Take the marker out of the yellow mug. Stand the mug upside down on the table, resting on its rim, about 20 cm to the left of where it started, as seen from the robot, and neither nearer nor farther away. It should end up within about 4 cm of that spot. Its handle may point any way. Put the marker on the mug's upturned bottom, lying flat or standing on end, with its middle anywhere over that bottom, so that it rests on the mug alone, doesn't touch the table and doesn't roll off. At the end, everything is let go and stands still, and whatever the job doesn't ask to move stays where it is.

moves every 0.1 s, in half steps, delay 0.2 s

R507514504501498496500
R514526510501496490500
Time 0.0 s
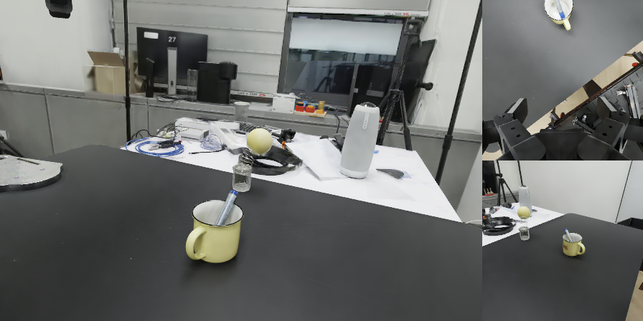C519 R450493338500600502549502413085

R533562522508488479500
R545588532513484475500
R561622540522478467500
R568632546525476463500
R574642548527474462500
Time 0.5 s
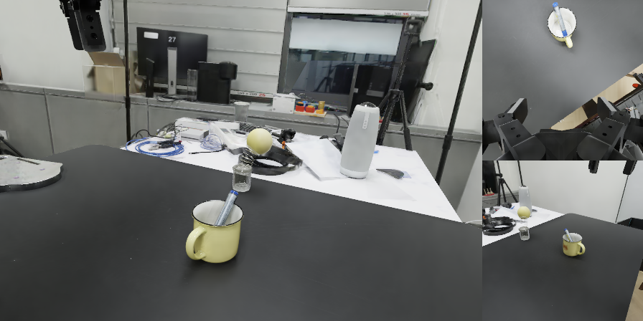C519 R457504343513599510555501417085

R575644551529474465500
R572640548530476467500
R544596529519484478500
R540590526518484482500
R526558518512490489500
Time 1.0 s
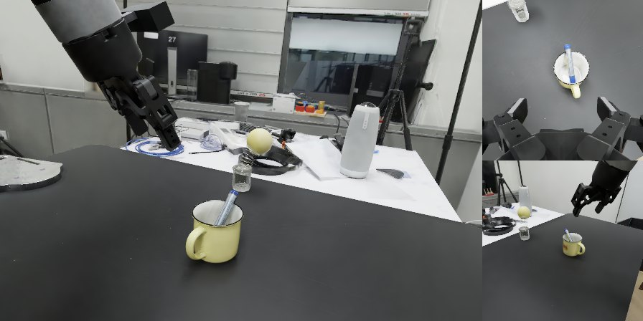C519 R474534355536586536570500429085

R537584525519486485500
R540582528522484481500
R537586525520484483500
R525560515513490489500
R509526507505496497500
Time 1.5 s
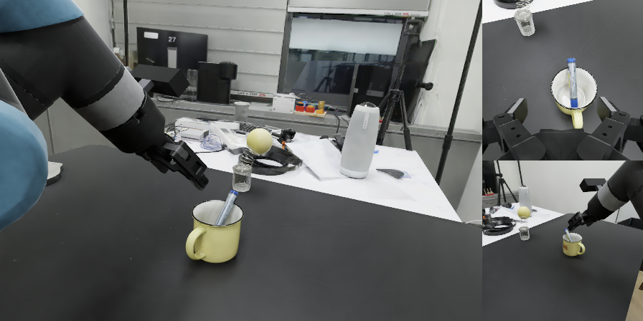C519 R483550361542574552578500437085

R504516501
R498504499
R499502498
hold
hold
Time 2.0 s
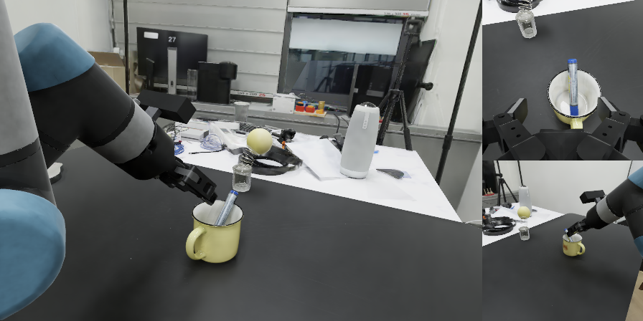C519 R485556363543571557580500440085

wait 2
R505502504500500500460
R514500510500498500460
R533500524500496500460
R549498533500494500476
R561504542500494500491
R562512547
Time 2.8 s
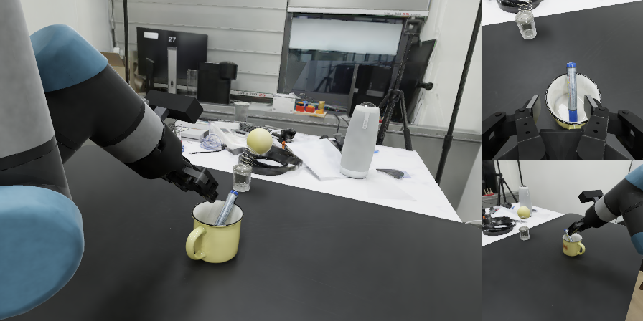C519 R488556365542571557581500441049

R551524546
R540530541500498500500
R527530530
R518528524
R510518515500500500487
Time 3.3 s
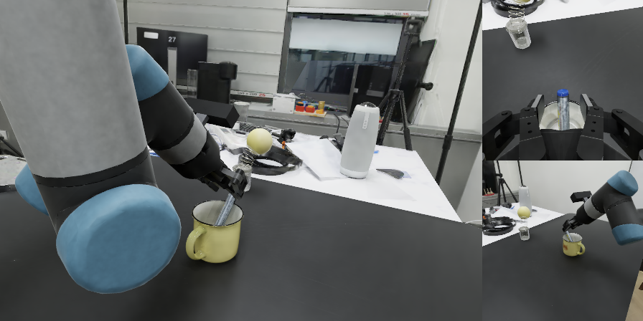C519 R500560375540571558582500443045

R505512510500500500487
R503504505500500500487
R499504504
R499498502500500500468
R500496500500500500468
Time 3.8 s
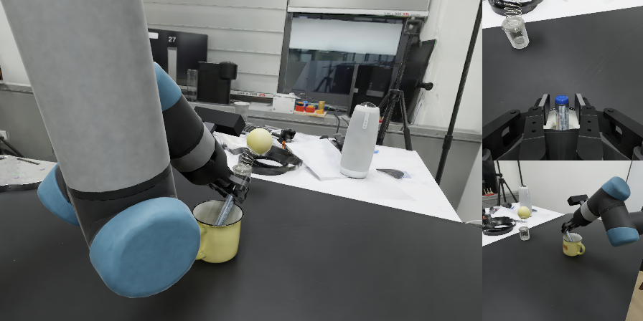C519 R502563377540571558583500444032

R500496500500500500469
R500498500500500500484
R500498500500500500484
R500498500500500500484
R503490505
R505482510
R513462518497500503490
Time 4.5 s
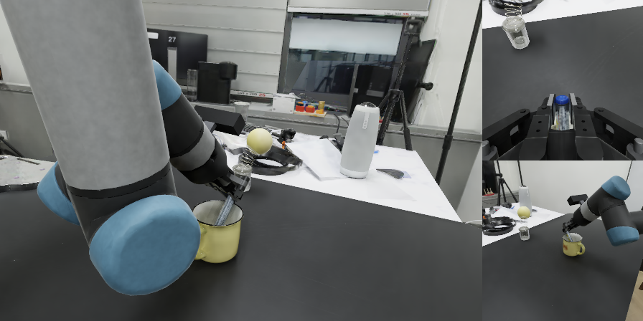C519 R502562377540571558583500444016

R518448526493500504490
R519438528477500514490
R517442528464500523490
R500458515451500534490
R487476502446500537490
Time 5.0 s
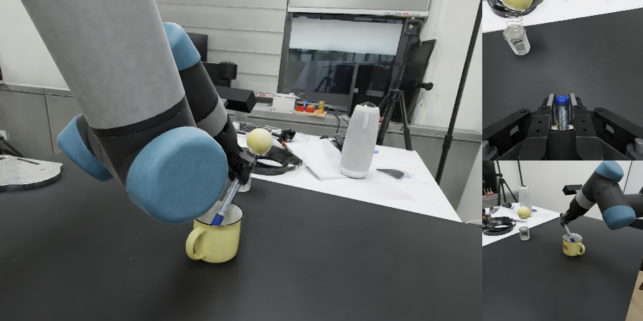C519 R505554381535578551583500444016

R449502481451500532490
R427516471459500526490
R392536455472500519490
R382544448477500514490
R373556443482500512490
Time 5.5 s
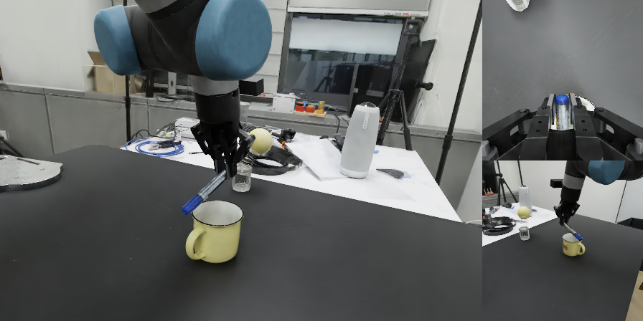C519 R495553379512598518583500443016

R379564445484500512490
R384578446484500512490
R391586450485500510490
R410590460487500509490
R426588466490500507490
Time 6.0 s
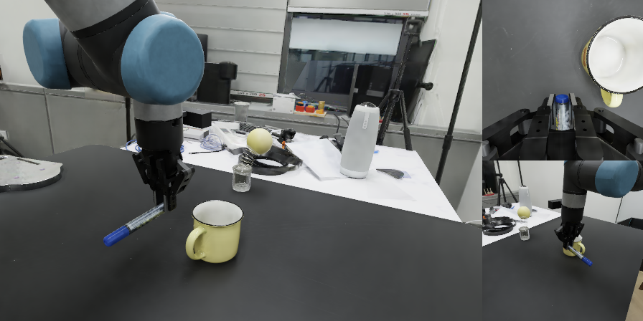C519 R469567366502600504582500443016

R456572479495500505490
R475558487
R491534495
R493522496
R496510499
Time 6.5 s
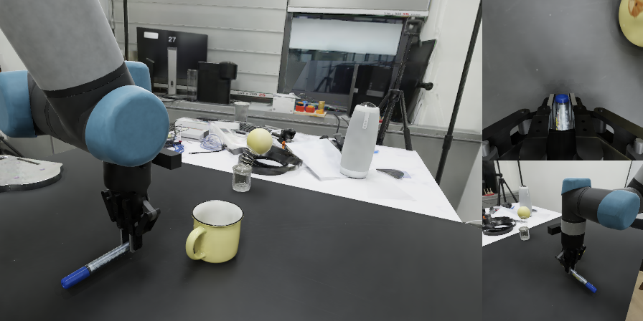C519 R457583361499600499582500443016

R498506499
R498504499
hold
hold
R498502499498500499529
R498500499498500499529
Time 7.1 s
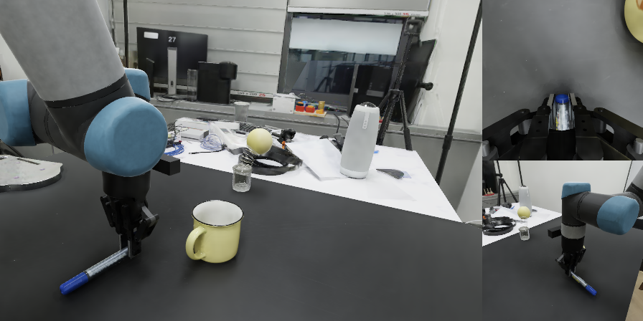C519 R456585361498600499582500443016

R500492500498500499529
R500486500500500500520
R507466498505500497508
R514452496508500494500
R535438485521500485500
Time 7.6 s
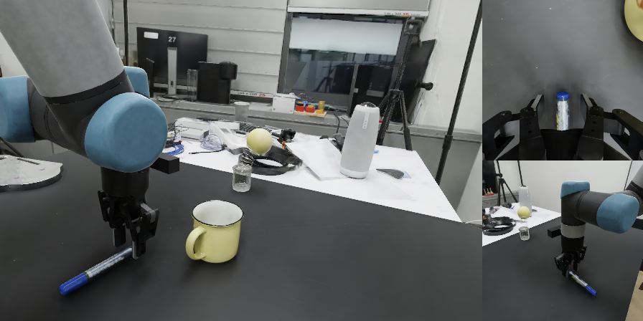C519 R456584360498600498582500443045

R553436476531500478500
R579438462549500468500
R591440457557500462500
R594448456557500462500
R582452459550500464500
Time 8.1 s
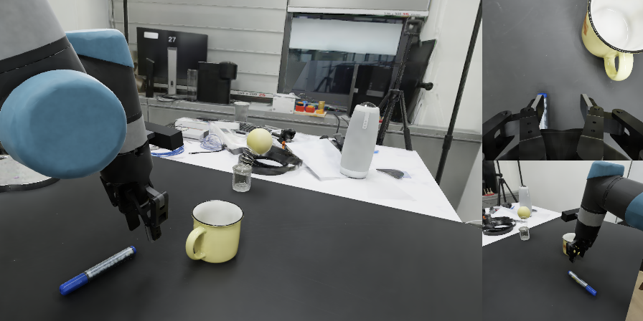C519 R467571356514597521583500444045

R558470471534500474500
R540480478524500482500
R517492490510500493500
R508496494
hold
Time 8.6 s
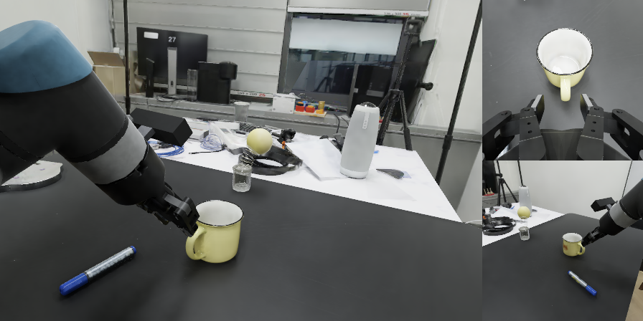C519 R481563349534580549583500444045

hold
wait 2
R503508503
R506516508
R512534518
R518544524
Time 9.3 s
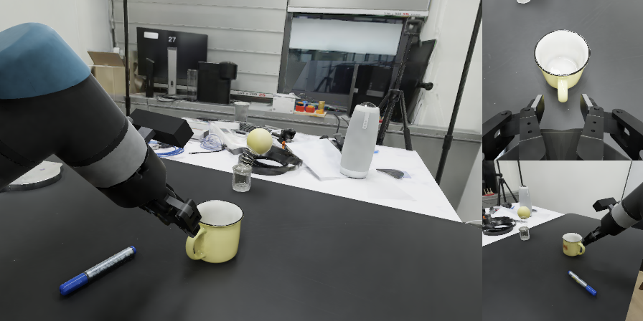C519 R482563349534580550583500444045

R519550528
R520548526
R513534520500500500485
R509522513500500500485
R503508505500500500485
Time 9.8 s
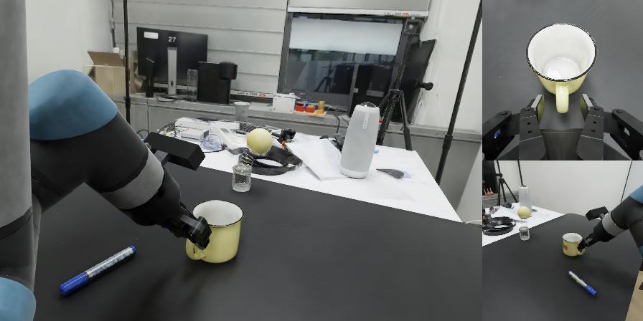C519 R486573354534580550583500444045

R501504502
R500498500500500500470
R500496500500500500470
R500496500500500500470
R500498500500500500485
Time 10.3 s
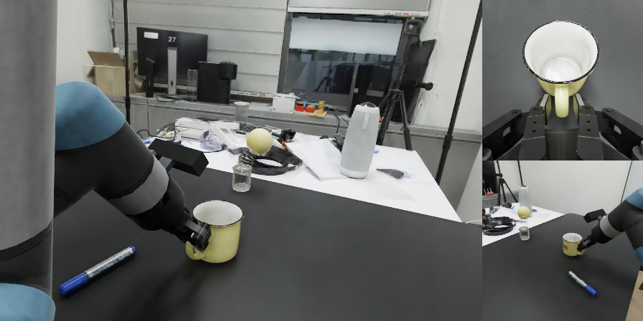C519 R486574354534580550583500444023

R500498500500500500485
R500498500500500500485
R499492502
R499486502498500501490
R495468509489500509490
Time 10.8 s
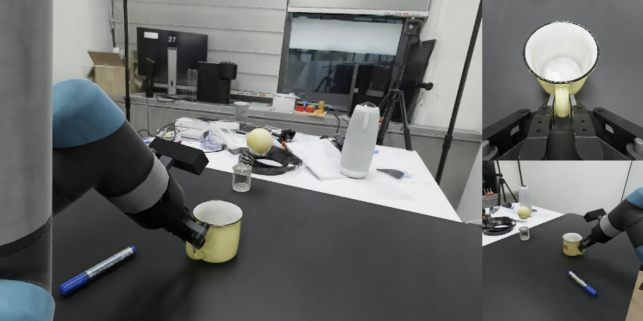C519 R486574354534580550583500444015

R492454514479500515490
R488442526467500522490
R490456522472500517490
R488450528467500522490
R493466519479500515490
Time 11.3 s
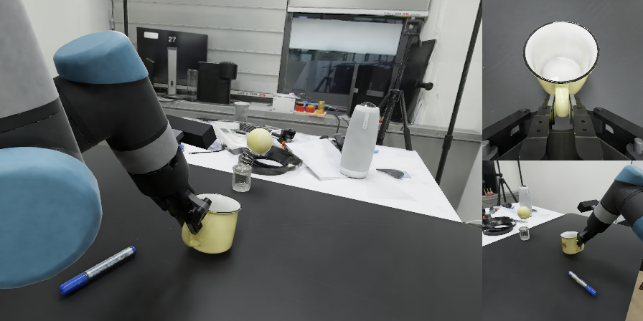C519 R484567357525590537583500444015

R489452532462500524490
R482456534453500532490
R476448547436500542490
R474458547436500542490
R476476547436500542490
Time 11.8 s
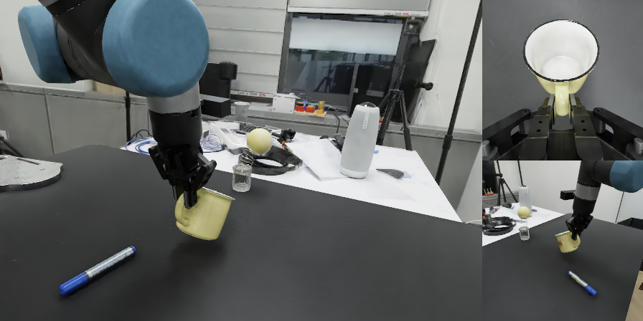C519 R480558362504600508582501443015

R476484547438500543490
R477498545438500543490
R477508543440500541490
R481520536451500534490
R485526529461500526490
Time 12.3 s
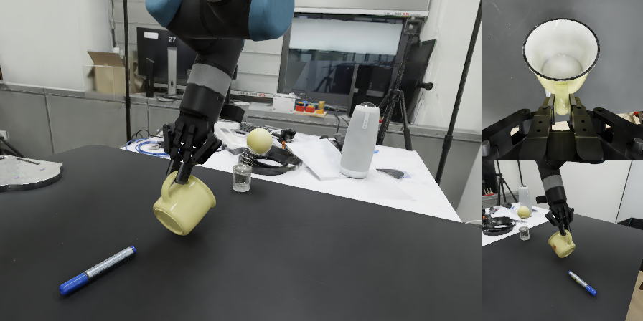C519 R475553372471587459582500443015

R491524518477500514490
R495518511488500507490
R497510503
R498506501
hold
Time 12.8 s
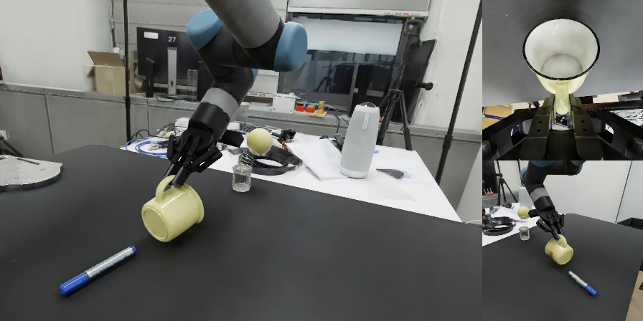C519 R472557377459570441582500443015

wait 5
R500502500
R500504500497500503490
R500508500495500505490
R500510500492500506490
R500510500495500505490
R502508501
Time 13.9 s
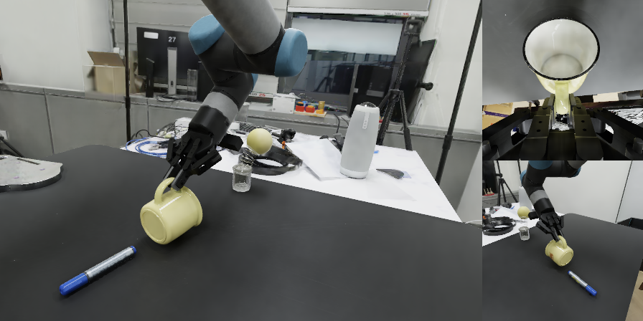C519 R472559377458567439582500443015

R502504501498500501516
R502500501500500500516
R502498501500500500516
R502500501500500500509
hold
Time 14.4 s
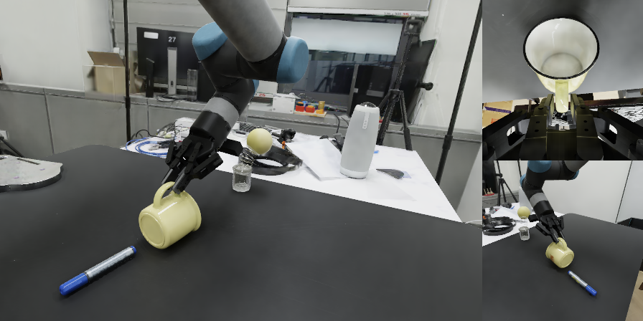C519 R472560377457565438582500443027

hold
hold
hold
R500500500508500494500
R500500500516500488500
R499498498536500475500
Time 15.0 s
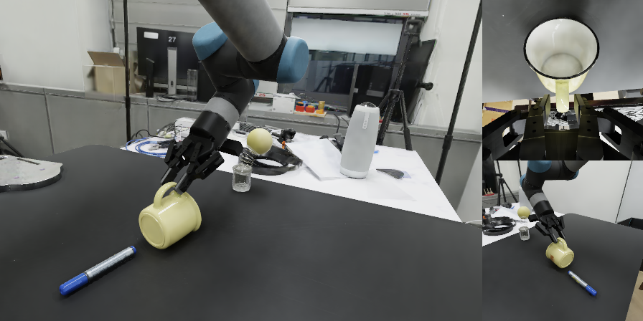C519 R472560377457565438582500443031

R497498497551500467500
R495496495569500453500
R497496495577500447500
R497494495583500443500
R497494495582500444500
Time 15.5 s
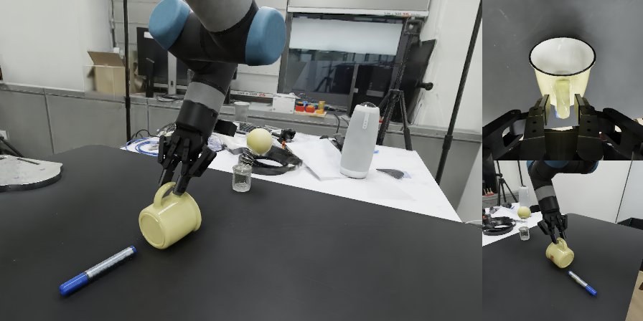C519 R472561376476591466582500443031

R497496495580500444500
R499498496573500450500
R497498495552500465500
R497500495547500468500
R499500498533500478500
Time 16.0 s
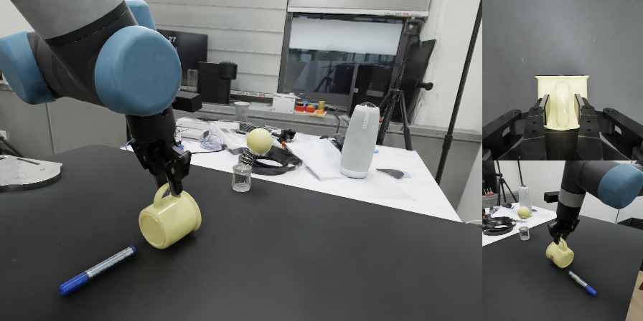C519 R471560375518595526582500443031

R497506497541500472500
R499500498531500480500
R495506495536500475500
R499504496536500475500
R497510495531500480500
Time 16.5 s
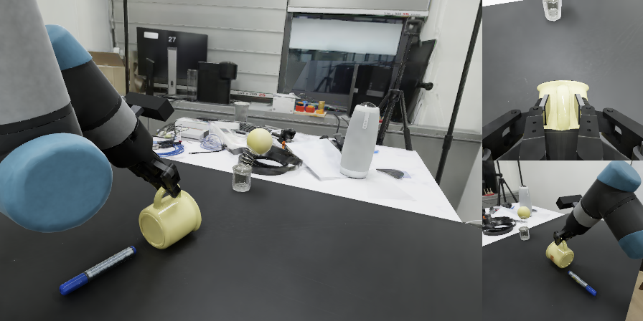C519 R471560375536577552582500443031

R499508498518500487500
R500504500505500495500
hold
R499498498499500502469
R499494498500500500469
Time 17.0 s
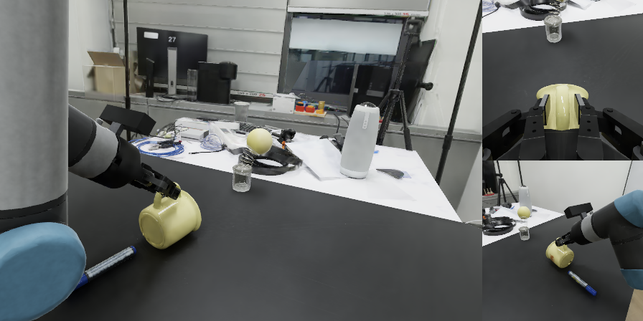C519 R471561375544563564582500443031

R499494498500500500470
R498498499500500500485
R498498499500500500485
R500498500500500500485
R498492501
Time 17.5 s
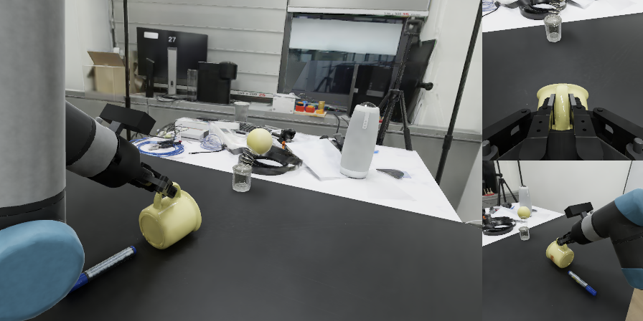C519 R471561374544563564582500443015

R498486501498500501490
R493474509487500509490
R492468514476500518490
R487466523463500527490
R488476520469500522490
R487476525464500525490
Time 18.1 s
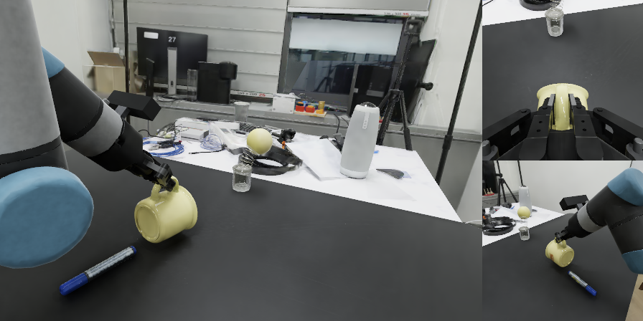C519 R469557376539573557582500443015

R489482518474500518490
R486482527459500528490
R480492532446500535490
R475502543431500547490
R471514542428500548490
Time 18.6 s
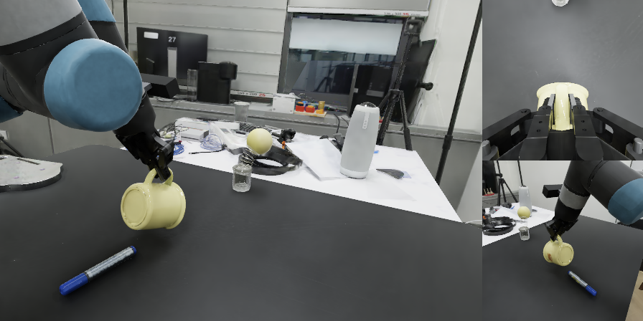C519 R466555380522592532582500443015

R471534542430500549490
R473544542430500549490
R473558542432500549490
R474566540432500547490
R478568533443500540490
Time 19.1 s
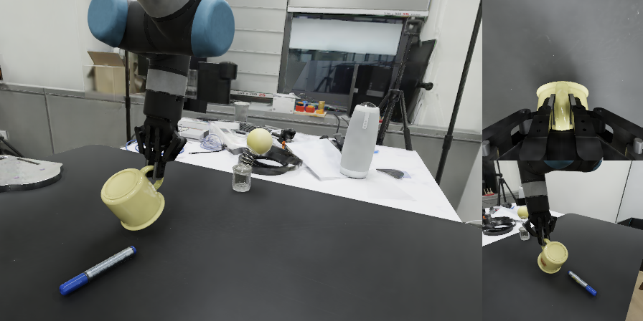C519 R460560389484596477582500443015

R482564528451500532490
R487548517469500520490
R490534512482500512490
R495516505495500505490
R497508503
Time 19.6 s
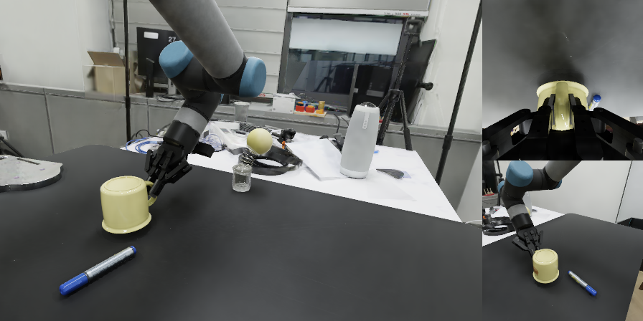C519 R456573395461573444582500443015

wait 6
R500502500
R500506500498500501490
R500510500495500503490
R500514500495500503490
R500512500495500503490
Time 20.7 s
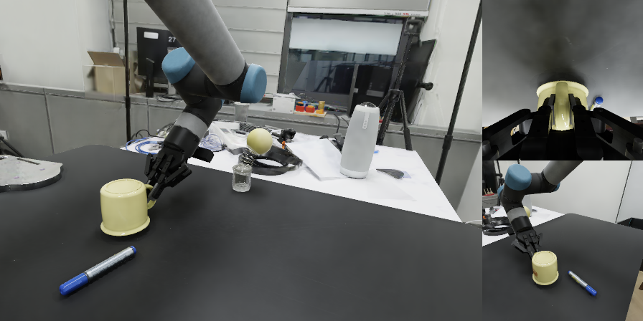C519 R455575395460571442582500443015

R500510500
R500506500498500501523
R500502500500500500523
R500500500500500500523
R500500500500500500515
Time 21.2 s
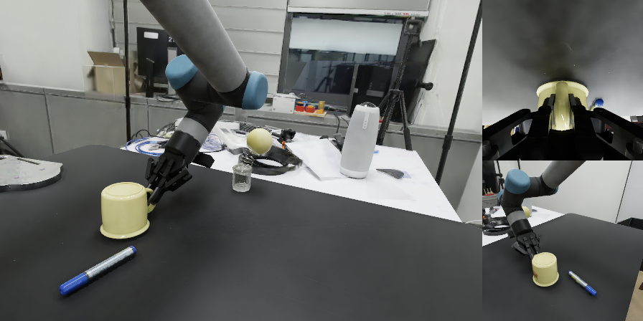C519 R455577395459569440582500443019

hold
hold
hold
R501490502502500499507
R505480505502500499507
R507454506507500496507
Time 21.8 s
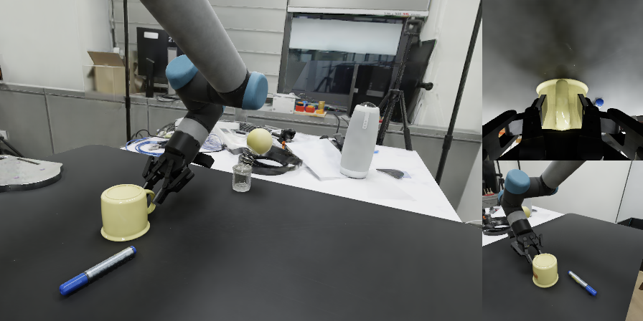C519 R455577395459569440582500443038

R509434507510500493500
R506412487518500488500
R502406470521500485500
R493422431531500480500
R488442409536500475500
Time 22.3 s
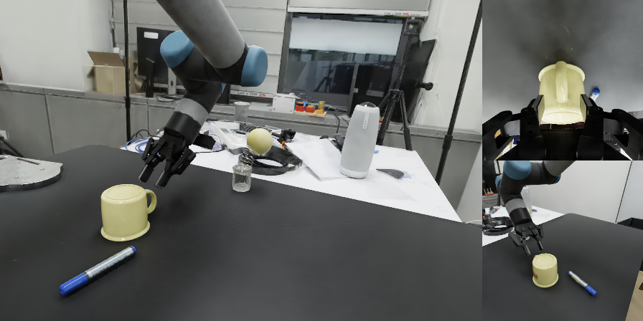C519 R456565395462575446582500443045

R482476380542500470500
R482496374544500469500
R479524369547500468500
R480538374544500469500
R482550389539500474500
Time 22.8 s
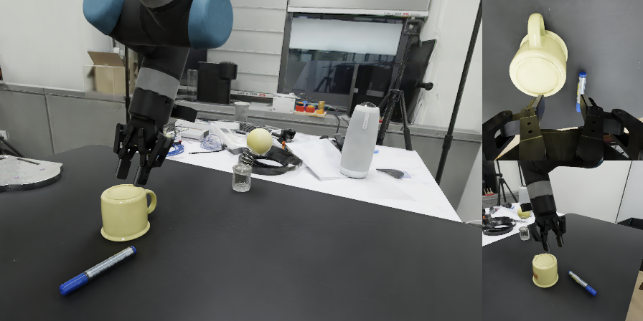C519 R452558373480594472583500444045

R486552404534500476500
R492540433523502484500
R495528453516502488500
R500510479505500495500
R501504490
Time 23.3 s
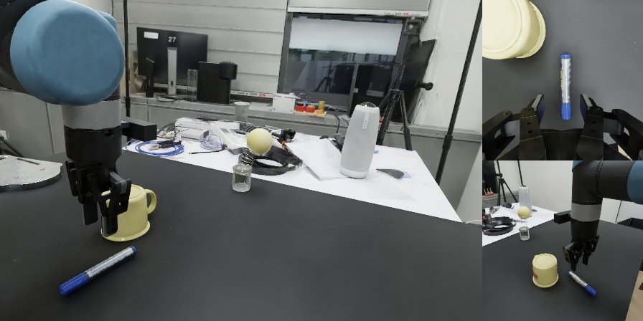C519 R448568351498600498583500443045

hold
hold
hold
R502506501
R502514501
R500536500
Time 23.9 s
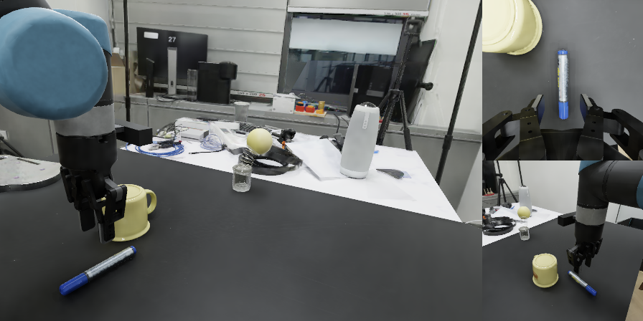C519 R448569349500600500583500444045

R501552498
R501566498
R501568498
R499558496
R497546495
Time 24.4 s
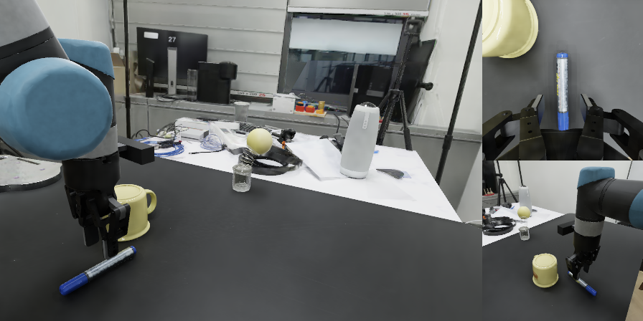C519 R449578350500600500583500444045

R499528496500500500487
R499520498500500500487
R499510496500500500487
R497506497
R497498497499500502469
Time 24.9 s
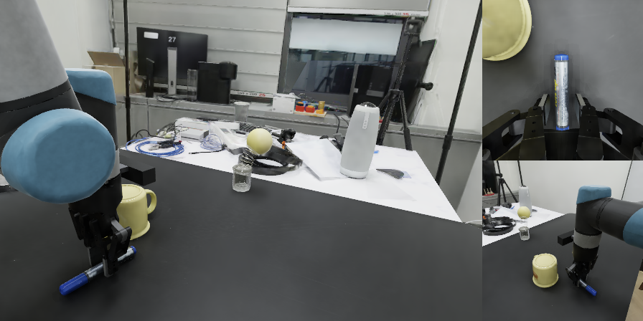C519 R449586350500600500583500444032

R497496497499500502469
R499496498500500500469
R501498498500500500484
R501500498500500500484
R498500499500500500484
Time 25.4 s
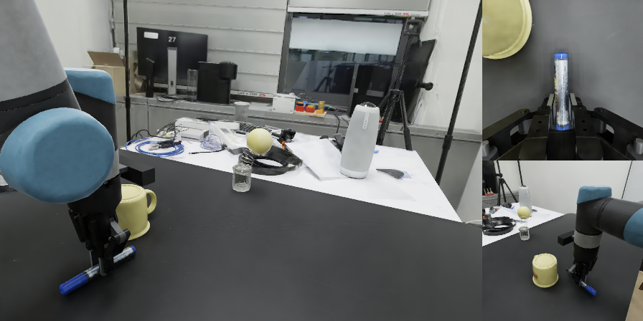C519 R449585350500600500583500444016

hold
hold
hold
hold
R500490500
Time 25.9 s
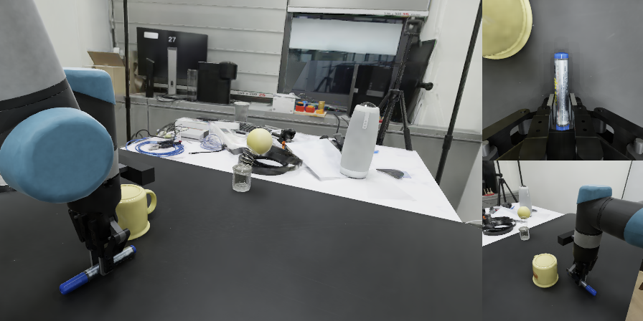C519 R449585350500600500583500444016

R500478500
R500448506
R500424515
R501396532
R498384543
R497396568
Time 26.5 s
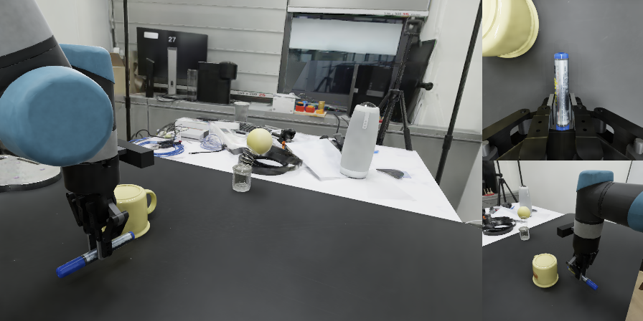C519 R448576351500600500583500444016

R495416582
R495454605
R494480615
R492506608
R493514590
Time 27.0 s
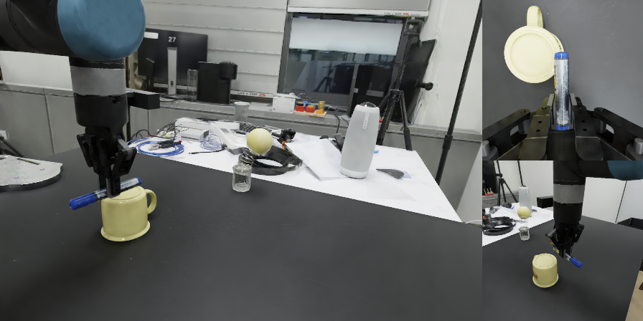C519 R447558367500600500583500444016

R495516553
R499514531
R500508508
R500504506
hold
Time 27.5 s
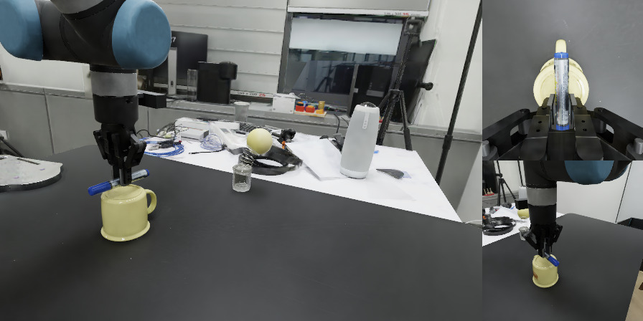C519 R446560382500600500583500444016

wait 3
R501502502
R501506504
R501512504
R501516504
R501514502
R500512500
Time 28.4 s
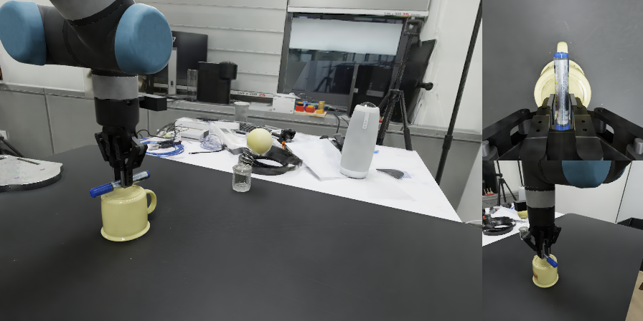C519 R446562383500600500583500444016

R499506498498500499526
R499504498498500501526
R499502498499500502526
R500502500500500500518
R501502498500500500505
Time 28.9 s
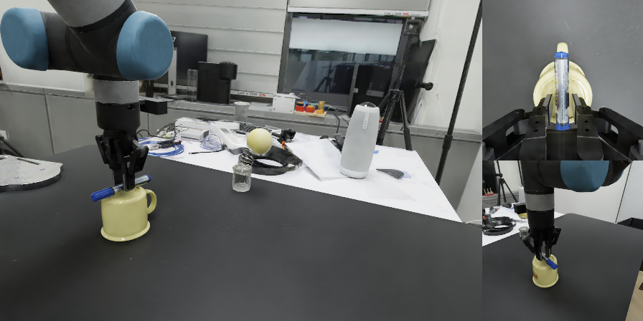C519 R447563383500600500583500444031

hold
hold
R500490500500500500517
R500480500500500500517
R500452500500500500517
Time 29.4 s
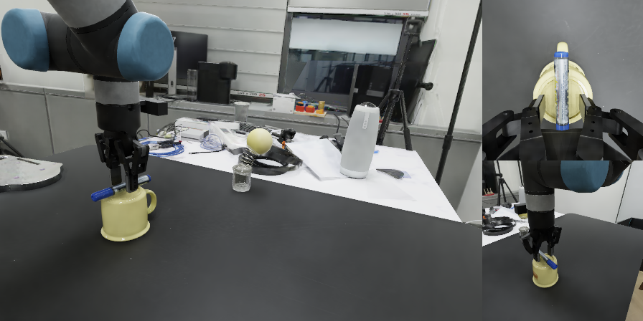C519 R447564383500600500583500444042

R500434500500500500505
R501418502
R501420502
R501436502
R501454502
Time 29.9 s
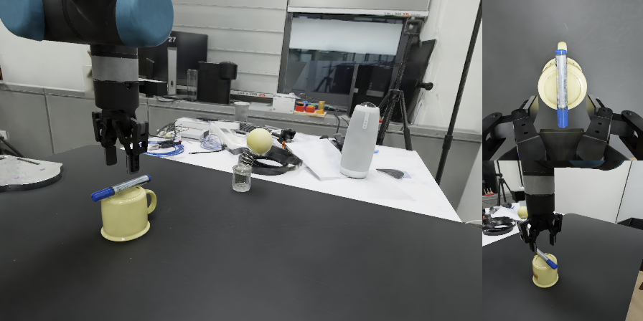C519 R446552383499600499583500444059

R501478502
R501486502
R501494502
R501494502
R501496502
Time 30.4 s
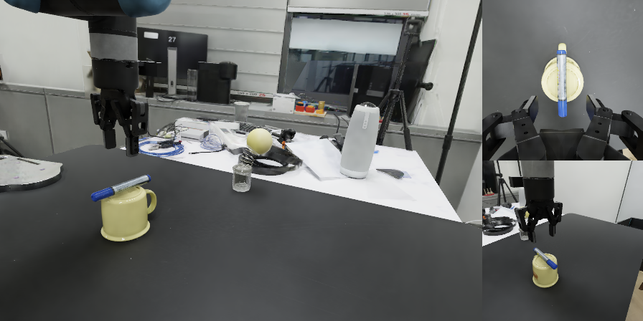C519 R446545383499600499583500444059

hold
hold
hold
hold
hold
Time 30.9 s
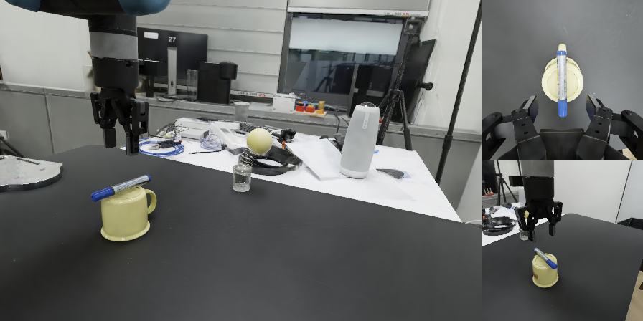C519 R447545383500600499583500444059

hold
hold
hold
hold
hold
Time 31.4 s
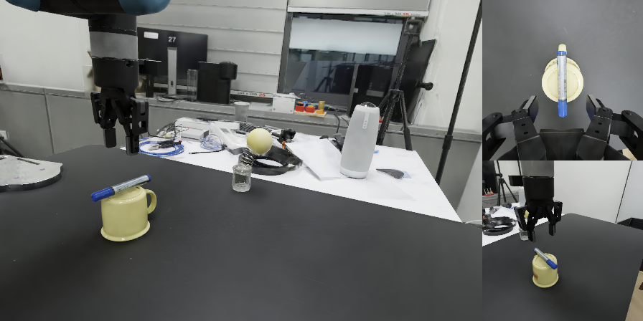C519 R447545383500600500583500444059

done
